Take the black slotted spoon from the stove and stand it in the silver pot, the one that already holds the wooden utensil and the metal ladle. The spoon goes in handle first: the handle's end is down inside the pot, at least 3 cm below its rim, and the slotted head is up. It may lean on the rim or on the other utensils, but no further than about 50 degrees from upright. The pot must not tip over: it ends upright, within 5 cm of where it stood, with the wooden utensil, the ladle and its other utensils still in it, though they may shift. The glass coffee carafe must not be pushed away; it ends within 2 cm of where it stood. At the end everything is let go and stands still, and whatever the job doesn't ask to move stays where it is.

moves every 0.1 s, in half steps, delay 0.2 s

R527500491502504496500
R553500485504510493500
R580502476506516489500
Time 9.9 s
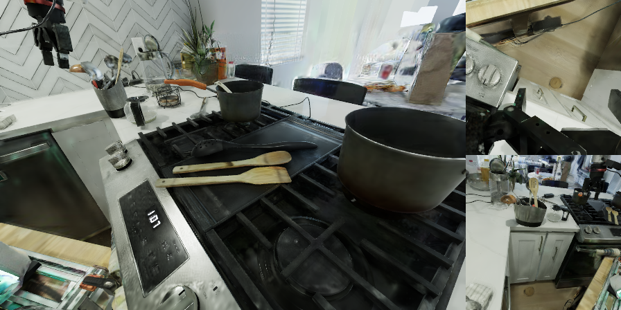C534 R375519394480596480414493551084e350453295

R598502472506520488500
R602502467507520486500
R575500473506514489500
R573500472506514488500
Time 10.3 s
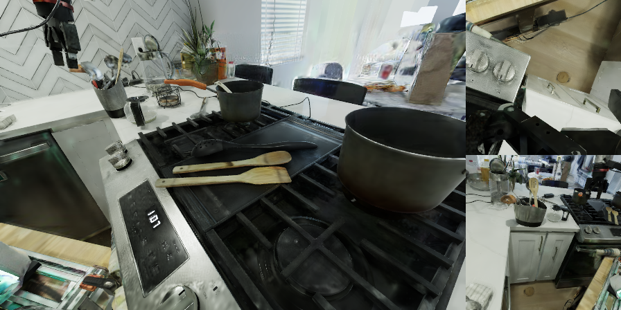C534 R385520391482597482418495557084e350453294

R577502472507516486500
R591504468508518484500
R570502473506516488500
R573504472506516488500
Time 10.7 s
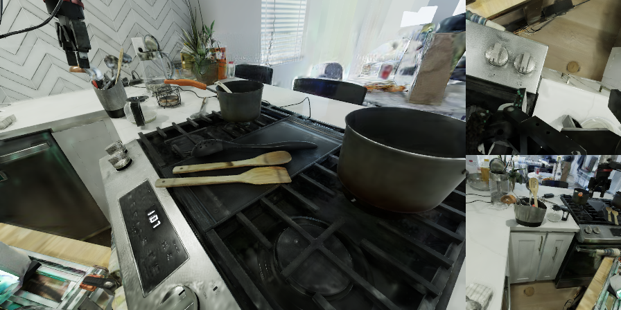C534 R397520388486598486422498563084e350453292

R579504473506518485500
R593506469507520483500
R572504474505518487500
R573506472505520487500
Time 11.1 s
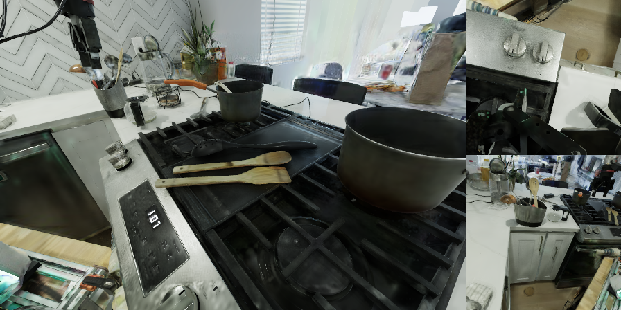C534 R408521385490599489427500568084e350453291

R579506473506522485500
R592508471507524481500
R571508476506518485500
R572510474506520485500
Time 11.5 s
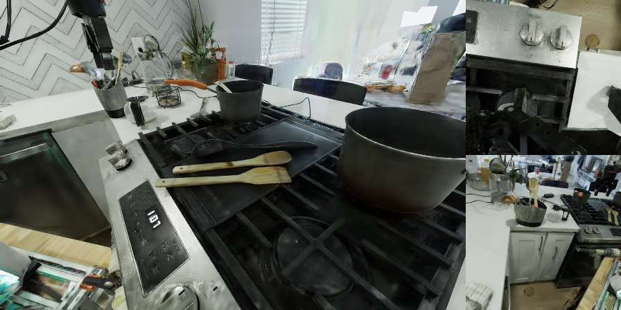C534 R419522382495600492433502574084e350453291

R578512475507522483500
R591512473507526481500
R571510476505522487500
R575514476506522485500
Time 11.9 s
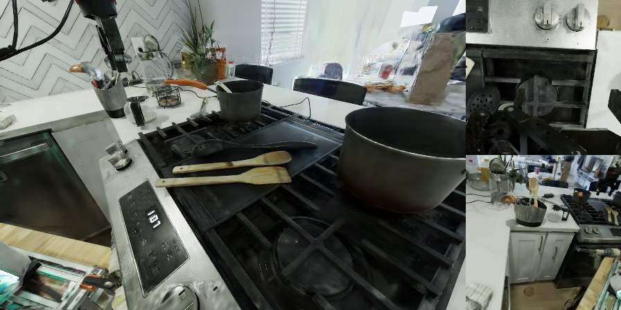C534 R430523379501600496441504580084e350453291

R582516477505526482500
R594520475506528480500
R572516479503522486500
R575520478504524484500
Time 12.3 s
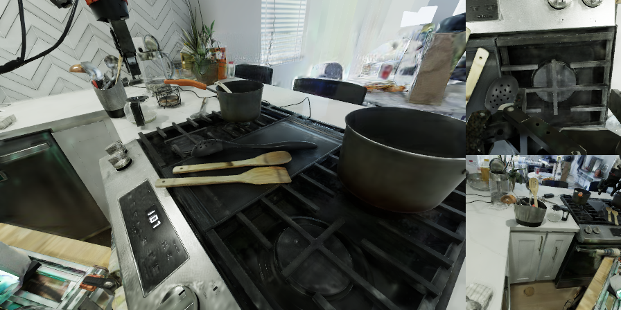C534 R440525376507600499450505586084e350453291

R582522477505528482500
R587524475506530480500
R593528472507532479500
R597532474507534477500
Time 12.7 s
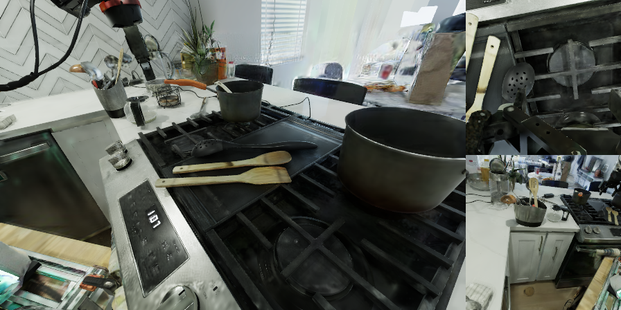C534 R451527373514599500461506592084e351453293

R584530476507530479500
R582536477507532477500
R584538476508536475500
R568532481507530481500
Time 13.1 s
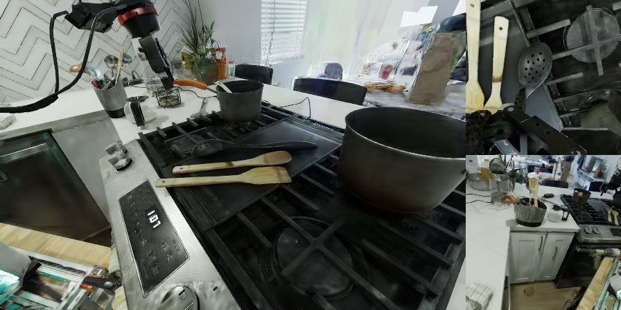C534 R464532370524597501476505597084e353453295

R569538480508532480500
R568540481509534478500
R557534485506530480500
R548538486505520487500
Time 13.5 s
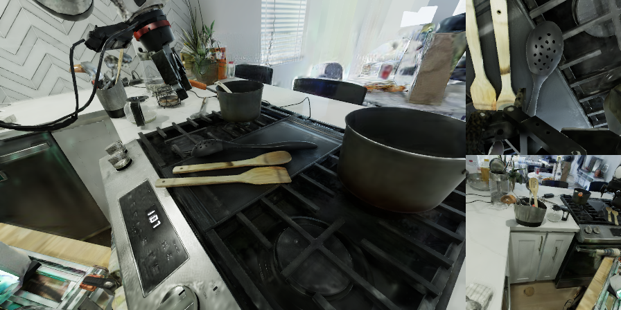C534 R474537368533594501491502600084e356453299

R540534492502512492500
R539532491501506494500
R537528490500504496500
R534524491500504496500
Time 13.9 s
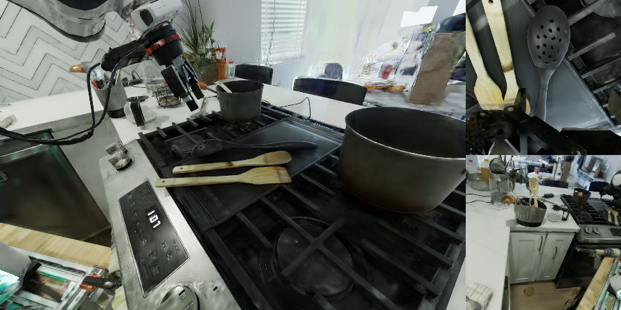C534 R480543367538592500501500600084e358453302

R530518491
R529514492
R526512493
R528510494
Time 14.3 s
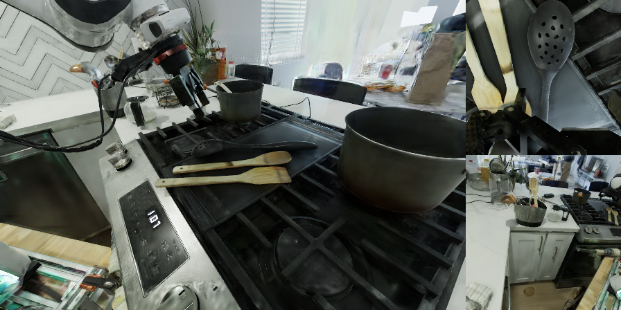C534 R482547366539592499501500600084e361453304

R528510494
R525506495
R521502495
R521496495
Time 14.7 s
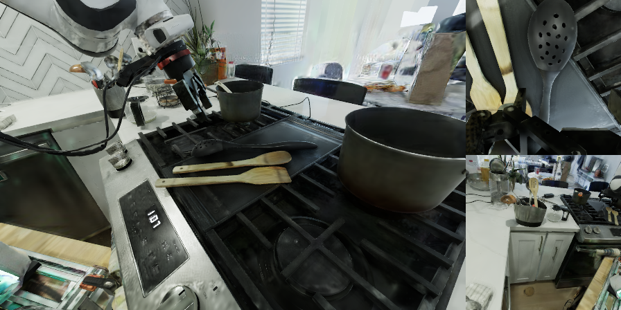C534 R484550366539592499502500600084e362453306

R518494496
R518494496
R516494495
R515496497
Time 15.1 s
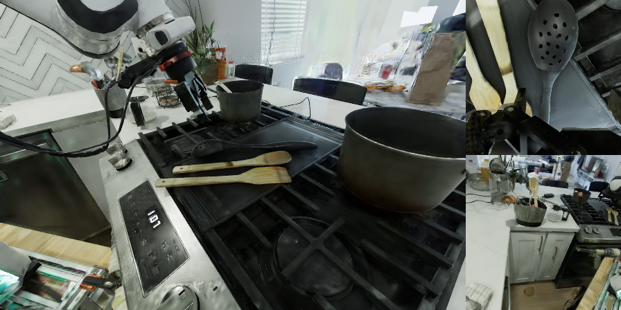C534 R484550366539592499502500600084e363454306

R511498497
R505500498
R502500501
hold
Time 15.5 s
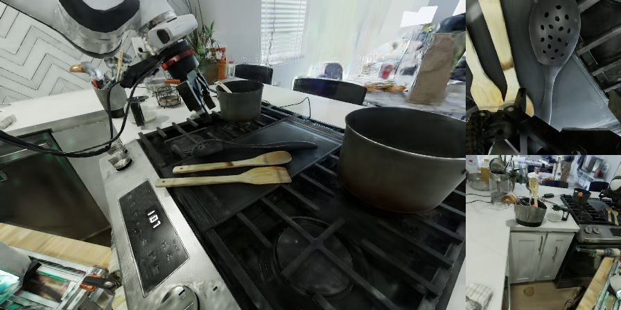C534 R486549365540592499503500600084e364454306

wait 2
R521518495499500497492
R544536489498500495492
R560548484499502493494
R570562482499502493480
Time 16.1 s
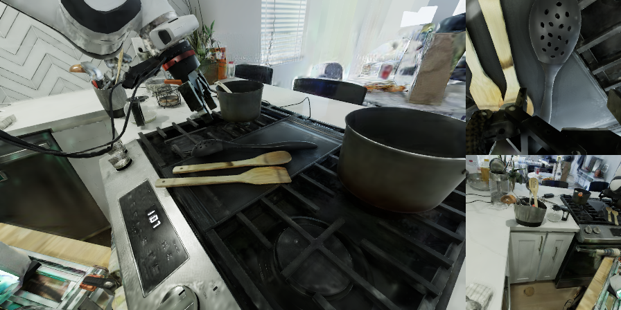C534 R488550365541591499503500600079e365454308

R572566483498502490480
R567564488498502490483
R549546492499502493492
R540540496500504496490
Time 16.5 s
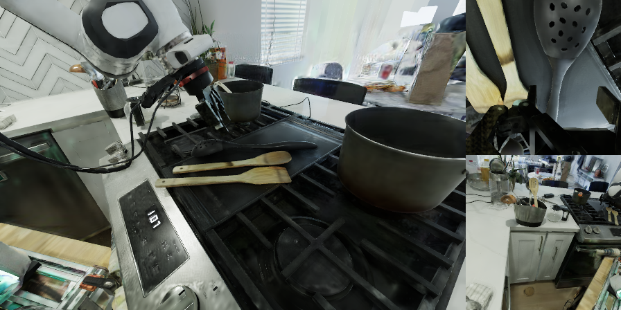C534 R496559363545589499503500600060e371456313

R533532497499502497490
R529528497499502497490
R526526498
R522522496
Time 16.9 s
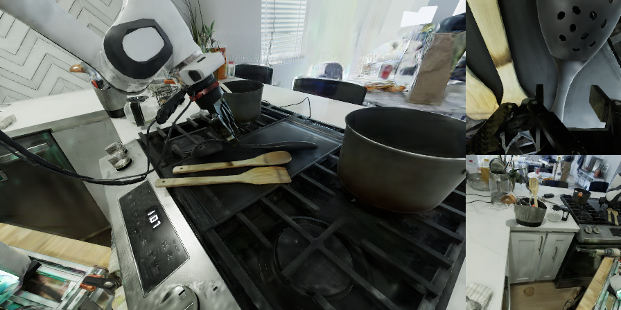C534 R502566362546589498503500600048e377458317

R520518497
R517516498
R517514498
R515514497
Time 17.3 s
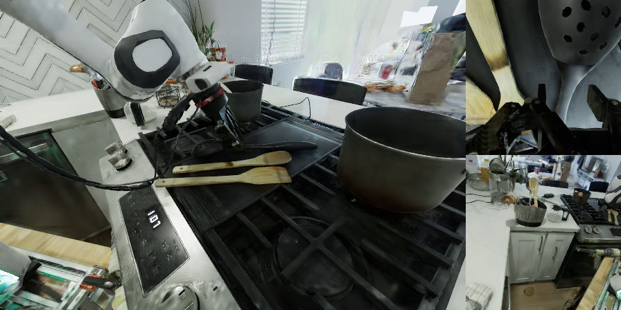C534 R504570362547588498503501600046e380460320

R514512498
R510508498
R507502499
R504498500504502502460
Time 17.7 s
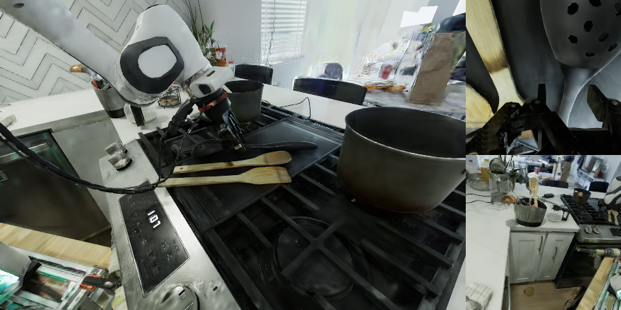C534 R506572361547588497503501600046e382461321

R504496500504504502460
R503496499504502502460
R500498500502502501466
R500500500500500500475
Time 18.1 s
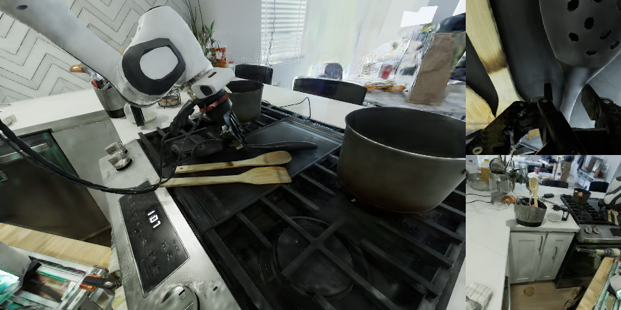C534 R507572362547588498504500600029e382462322

R498502499500498500485
R498500499500498500485
R498500499500498500485
hold
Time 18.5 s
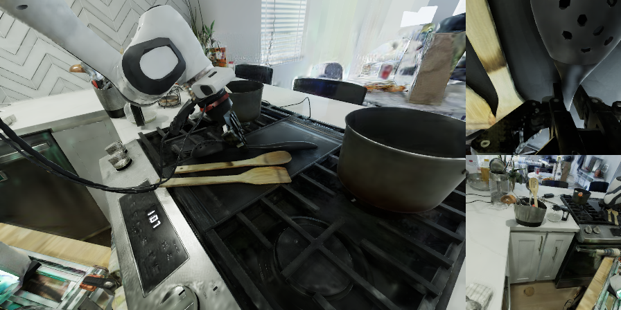C534 R507572362547588498505500600015e382462322

hold
hold
hold
hold
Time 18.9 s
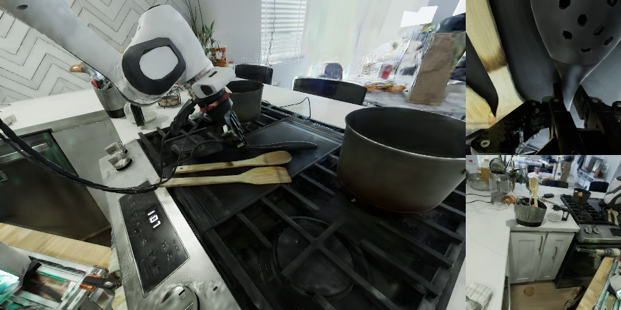C534 R507572361547588498504500600015e382461321

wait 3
R495474497
R489446494
R477402493503502511490
R461364489506506519490
R444338491509508530490
R430328495511506535490
R416334501512506538490
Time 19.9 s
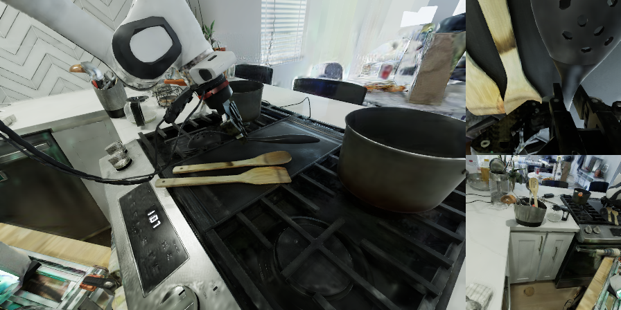C534 R506562360543590499506498600015e378459318

R410344505514506539490
R402358510512506538490
R398366515512508538490
R391372523512508538490
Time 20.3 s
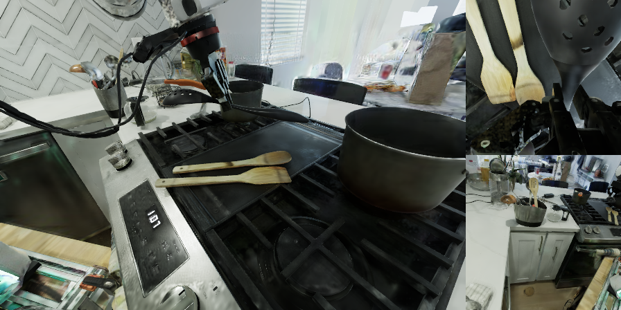C534 R495538359527596505510492599015e369455309

R386376529510508537490
R381382533510508537490
R377388538508512536490
R373396545508514538490
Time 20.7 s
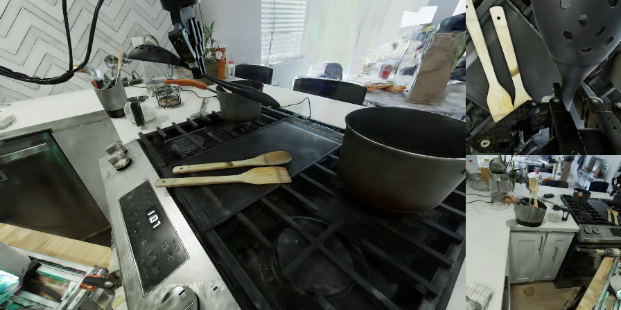C534 R480521362509599512514487598015e364454305

R371400548508514538490
R383414548506514532490
R395428542503514529490
R404438538501514525490
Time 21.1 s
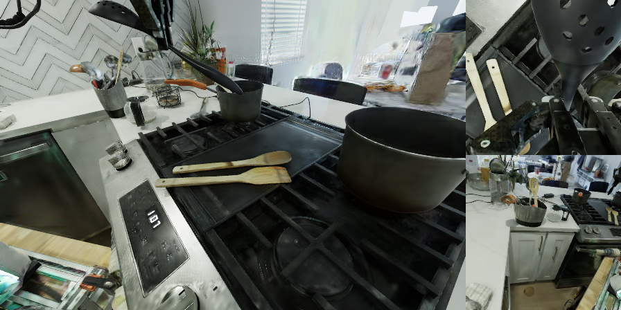C534 R462507370491598519518482597015e361453303

R429454524499512520490
R431458525497512519490
R424456528499512520490
R414452536500512522490
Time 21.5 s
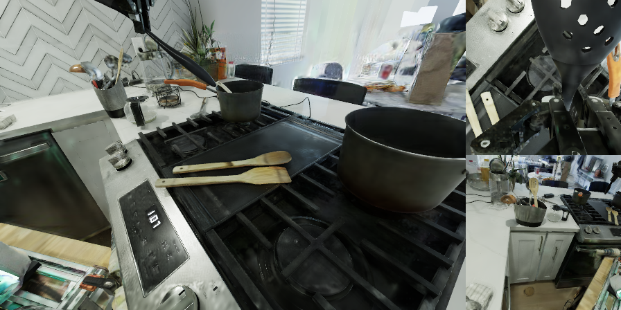C534 R451499376482595523522481596015e360453303

R427458528498512517490
R427460528498512517490
R421460531497512519490
R413458538498512521490
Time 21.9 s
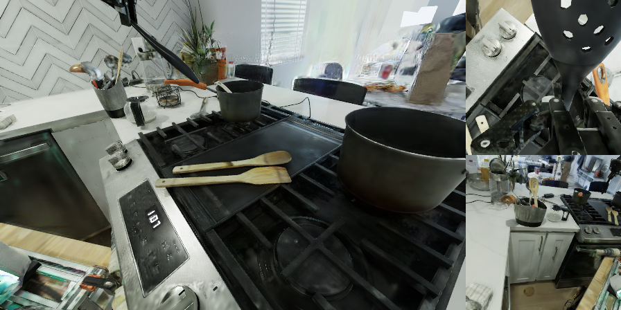C534 R441495382475593527525480595015e359453302

R427464528497510519490
R426466529497510519490
R423466532496510521490
R414464541498510521490
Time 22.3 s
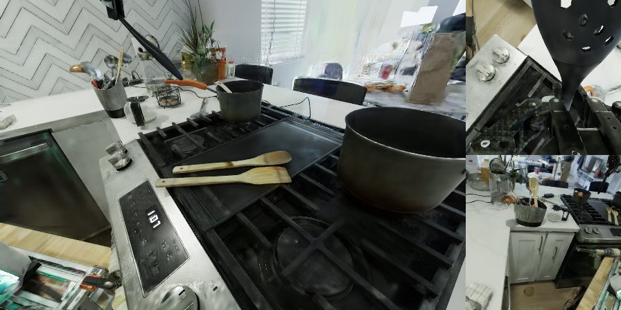C534 R432491389468590530529479594015e357453302

R428470530495510518490
R425472531495510518490
R422472534496510521490
R414472541497510523490
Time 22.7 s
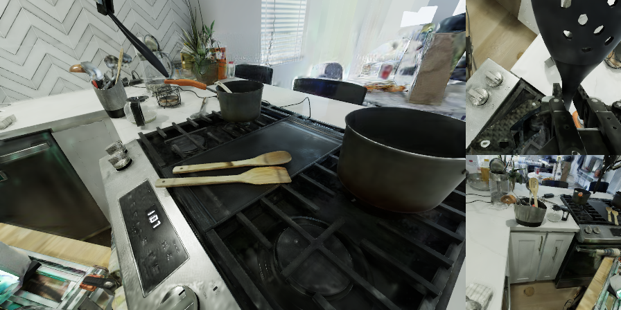C534 R423488396462586533531479592015e357453302

R427478528495510518490
R424482530495510518490
R421482536496510521490
R413482545498512521490
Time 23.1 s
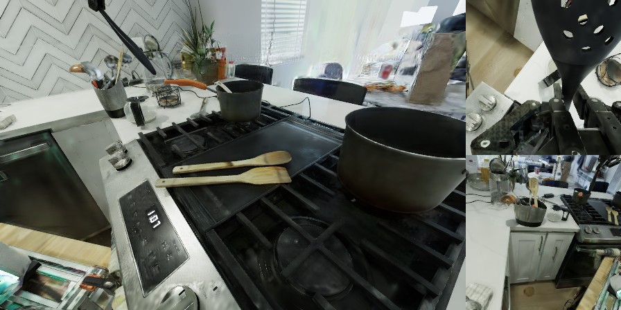C534 R414485403455582536534479592015e356453302

R431486534495510518490
R432490539496512516490
R430488545497512519490
R421488553500512522490
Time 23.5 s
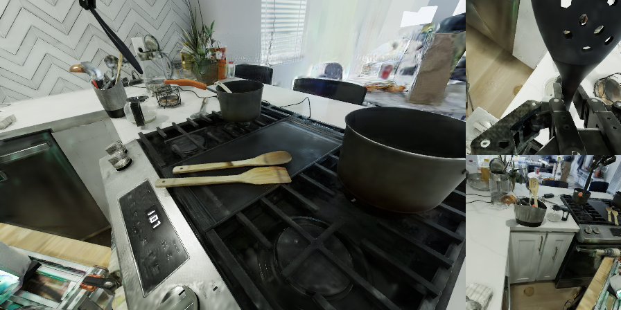C534 R404483410449577538537480591015e355453303

R434490540498512517490
R434492540498512517490
R431492546497512519490
R421492553498512521490
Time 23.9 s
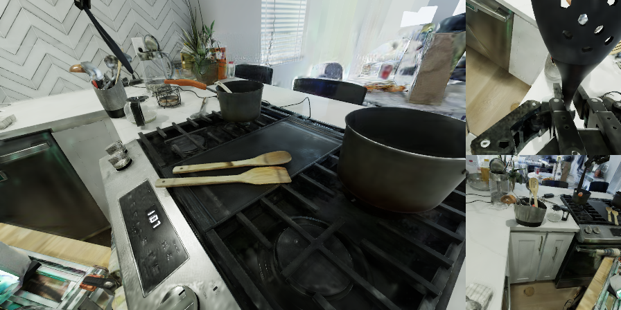C534 R396482419443571541540480589015e355453303

R434494540497510519490
R435498543496510521490
R434498549498510521490
R427500559499510524490
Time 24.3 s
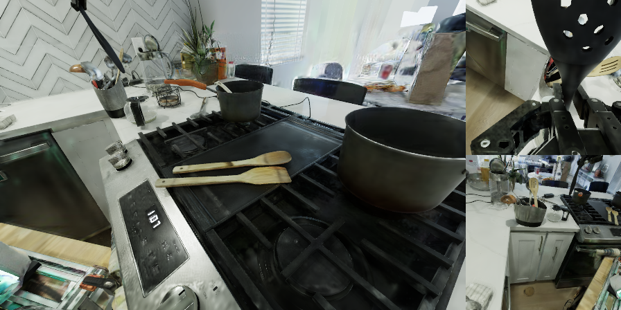C534 R387481427439565544544481588015e354453304

R440500546496510521490
R440506550497510523490
R444506552498510526490
R443508554499510529490
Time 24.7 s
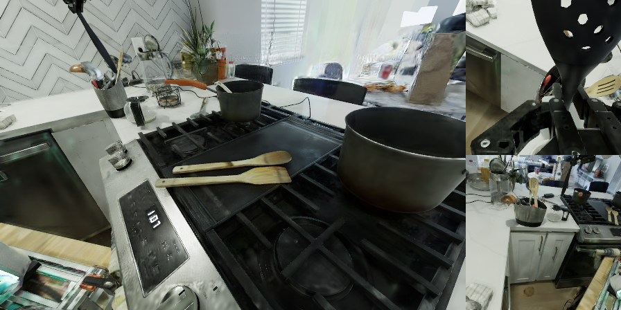C534 R379482435434558548547482586015e354453305

R446510551498508526490
R456514542497506523490
R465514533497506519490
R471514526496504516490
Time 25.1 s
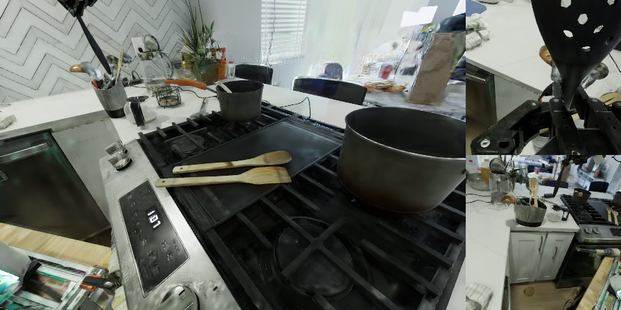C534 R372483443429548552552485584015e354453306

R475512518497504514490
R476508517498502512490
R477508515499502511490
R477506515500500509490
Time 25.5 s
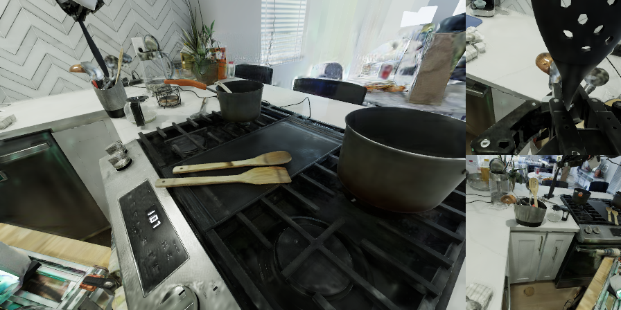C534 R370486447427542555555488583015e355453308

R477506513498500508490
R478506511498500508490
R480502508496500507490
R482500504
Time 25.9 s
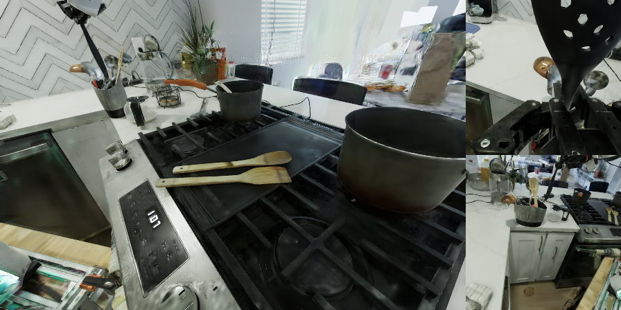C534 R369488450426538556556489582015e356453309

R483496502
R484494501
R482494500
R484496501
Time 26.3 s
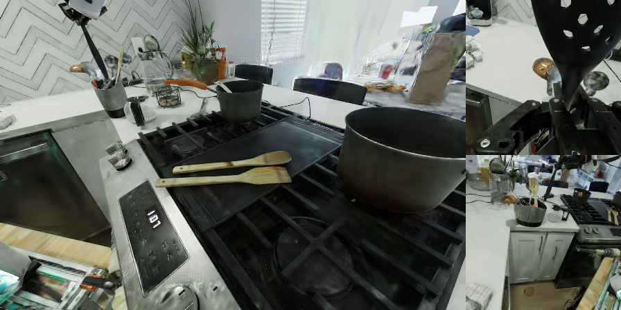C534 R368488450426537556557490582015e356453310

R489496499
R496496498
R501496498
R504496497
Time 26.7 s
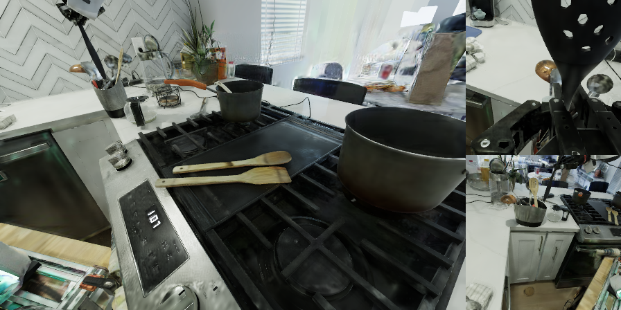C534 R366488451425537555556491582015e356453310

R504496497
R504496497
R501496498
hold
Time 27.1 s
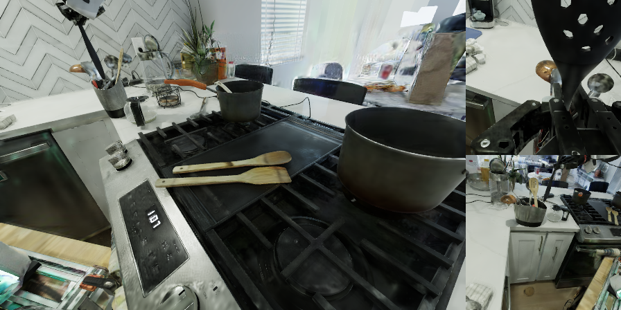C534 R366488451425537555557492582015e355453310

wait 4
R506530501
R511558501
R511588506
R509606509
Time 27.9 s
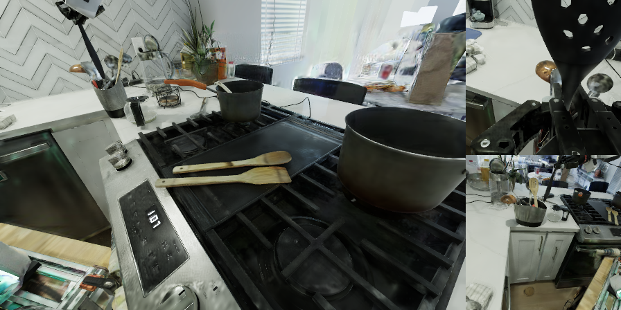C534 R366488450425537555557493582015e355453310

R503598511
R500596513505498498490
R497588514506498497490
R495582513506500497490
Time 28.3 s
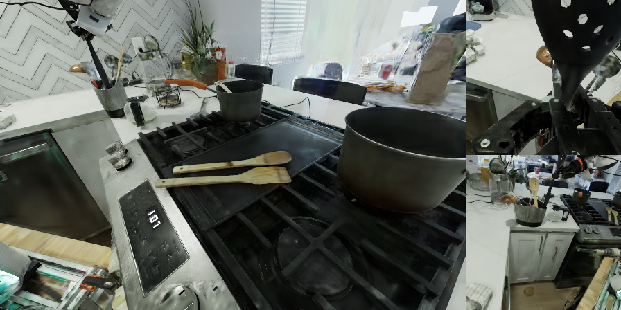C534 R368501451425538554557495582015e357453312

R495560509506500497490
R494554508505500498490
R494546508505498498490
R494544508505498498490
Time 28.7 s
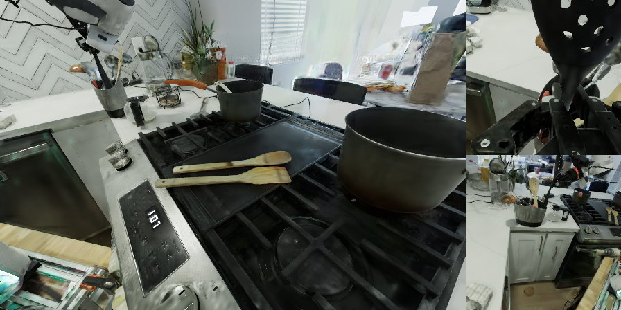C534 R368511452425538555557494582015e358454316

R494544508506498497490
R493540510506500497490
R493536510506500497490
R492532507
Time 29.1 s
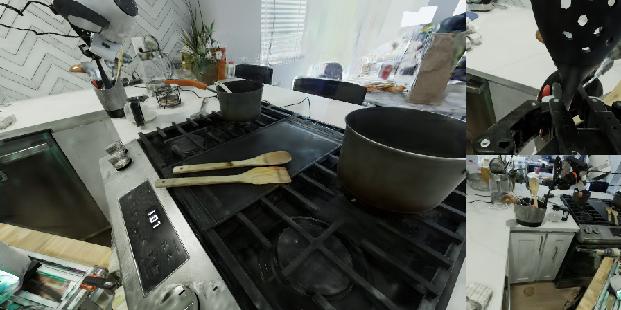C534 R367516453425538555557494582015e359454317

R492532507
R492532507
R492526507
R493522505
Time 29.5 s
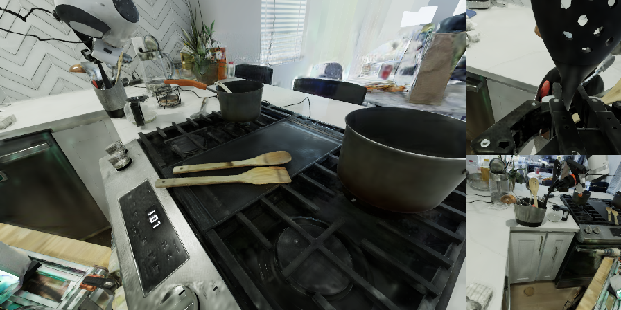C534 R367519453425537555557494582015e359455318

R493516505
R494514503
R494512503
R494512503
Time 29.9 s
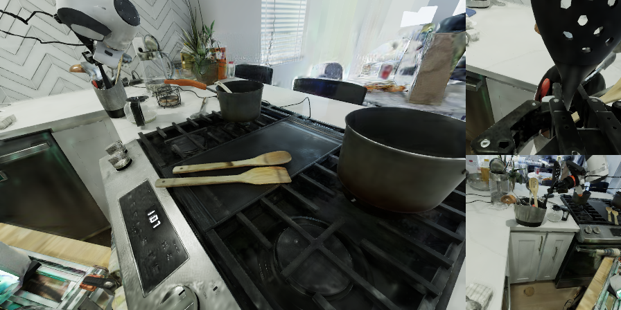C534 R367521454425537555557494582015e360455319

R494512503
R497508501
R500504500
hold
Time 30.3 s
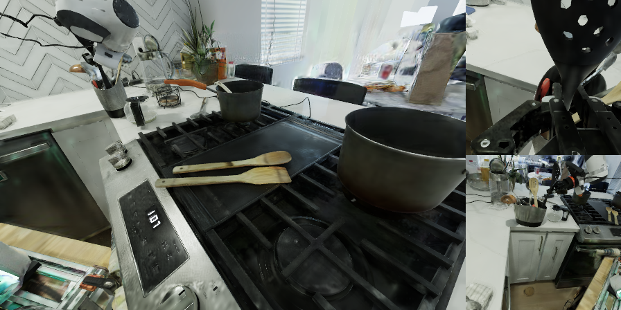C534 R366522454426537555557492582015e360455319

R504498500
hold
hold
hold
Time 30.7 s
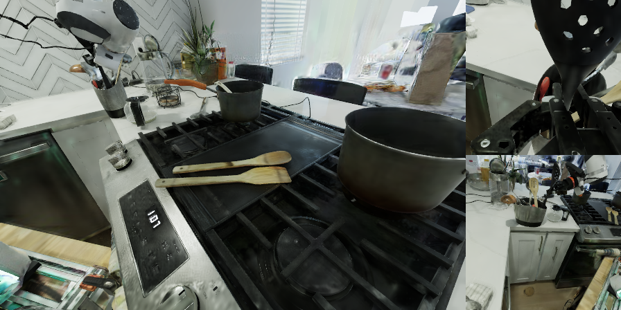C534 R366523454426537556557491582015e360455319

hold
R498498499499498502540
R500498500499500502540
R500498500499500502540
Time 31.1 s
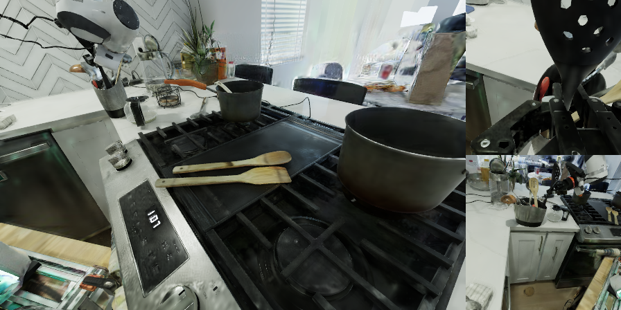C534 R366523454426537556557491582015e360455319

R500498500498498499535
R500500500498498499526
R498500499498498499517
R499500497498498499509
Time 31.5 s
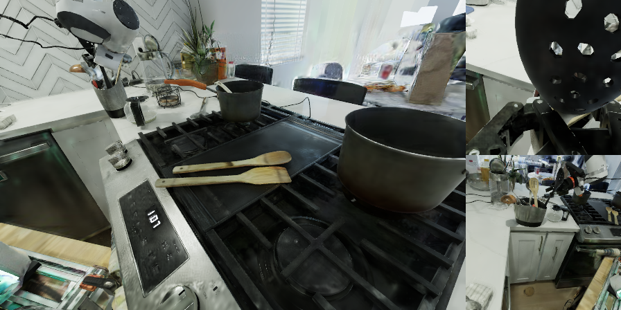C534 R366522454426537556557491582046e360455319

hold
hold
hold
hold
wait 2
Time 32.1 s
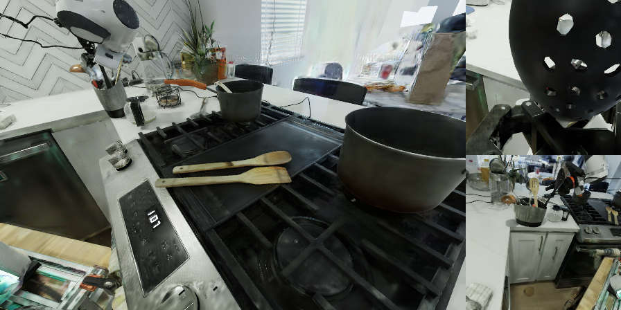C534 R366522454426537556557491582059e360455319

hold
R518492487
R535484475
R556470461
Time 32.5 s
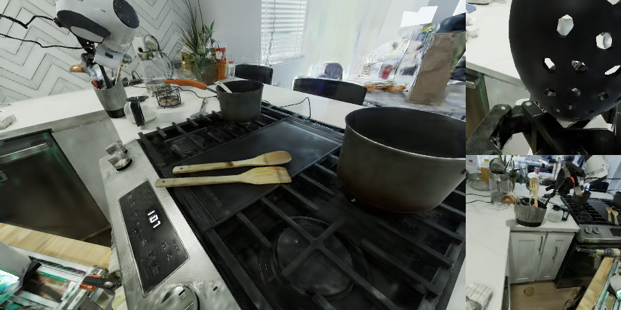C534 R366522454425538555556491582059e360455319

R569460450
R564458450
R562452446
R559448447
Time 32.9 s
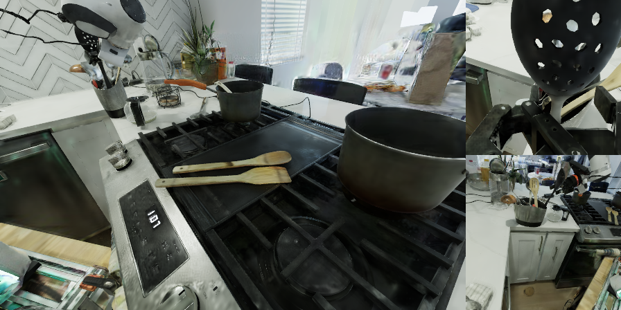C534 R374519449425538554556492583059e361455318

R552452452
R559442447
R566436442
R572424438
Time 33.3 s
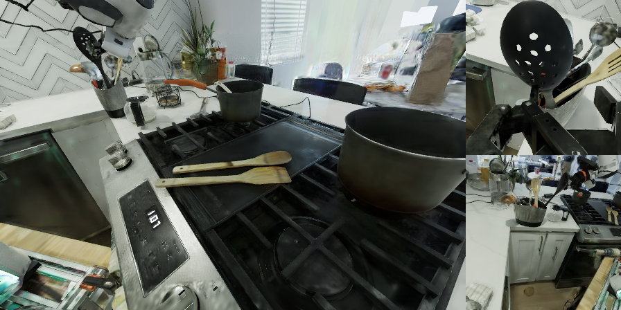C534 R384513442425538554556492583059e362454315

R578416437
R553438455
R528462476
R505484494
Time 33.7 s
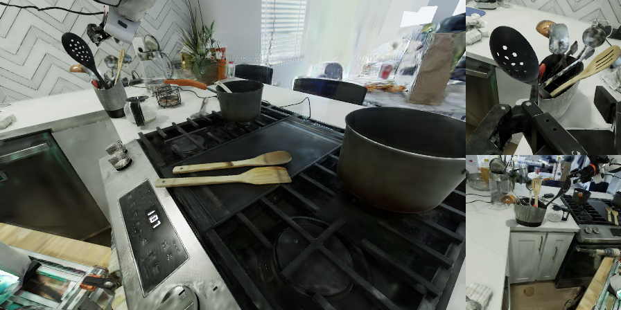C534 R395503433425538555556492582059e363454313

R495494502
R495496502
R495496502
R495496502
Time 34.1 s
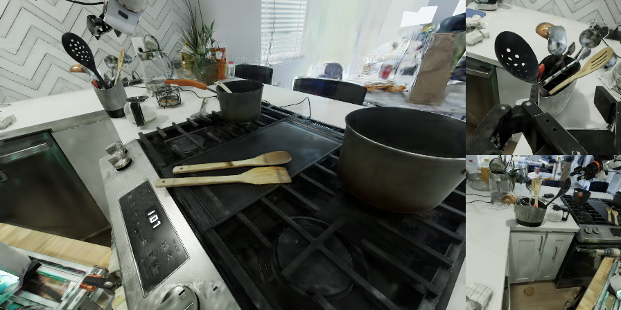C534 R398500431425538555556492582059e363454312

R496496503
hold
hold
hold
hold
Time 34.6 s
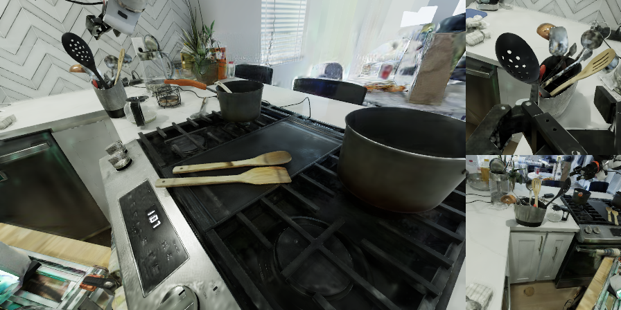C534 R397500432425538554556492583059e363454312

hold
hold
hold
hold
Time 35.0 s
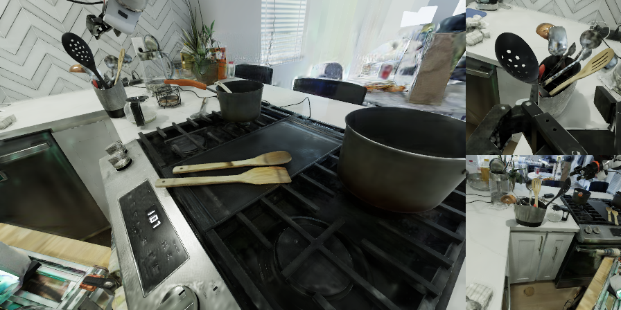C534 R397500431425538555556492582059e363454312

hold
hold
hold
hold
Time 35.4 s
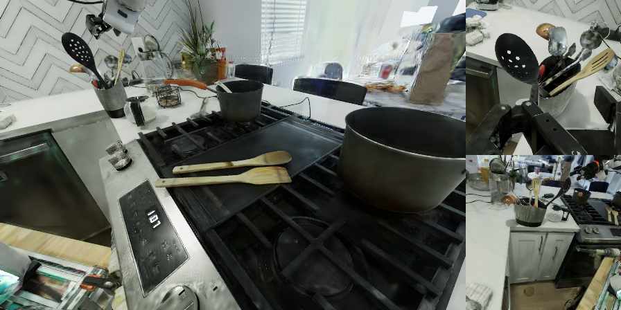C534 R397499431425538555556491583059e363454312

hold
hold
hold
hold
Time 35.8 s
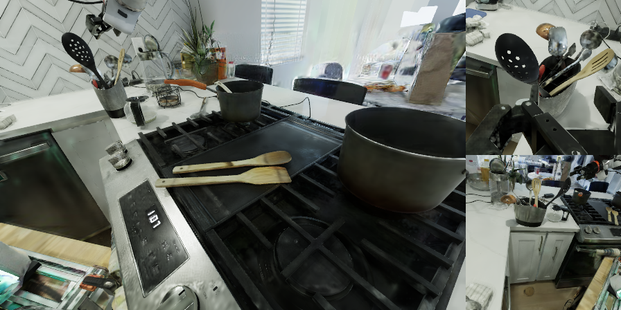C534 R397499431425538555556491583059e363454312

hold
hold
hold
hold
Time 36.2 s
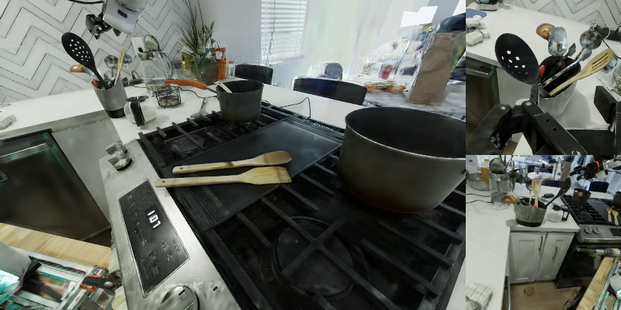C534 R397499431425538555556491582059e363454312

done
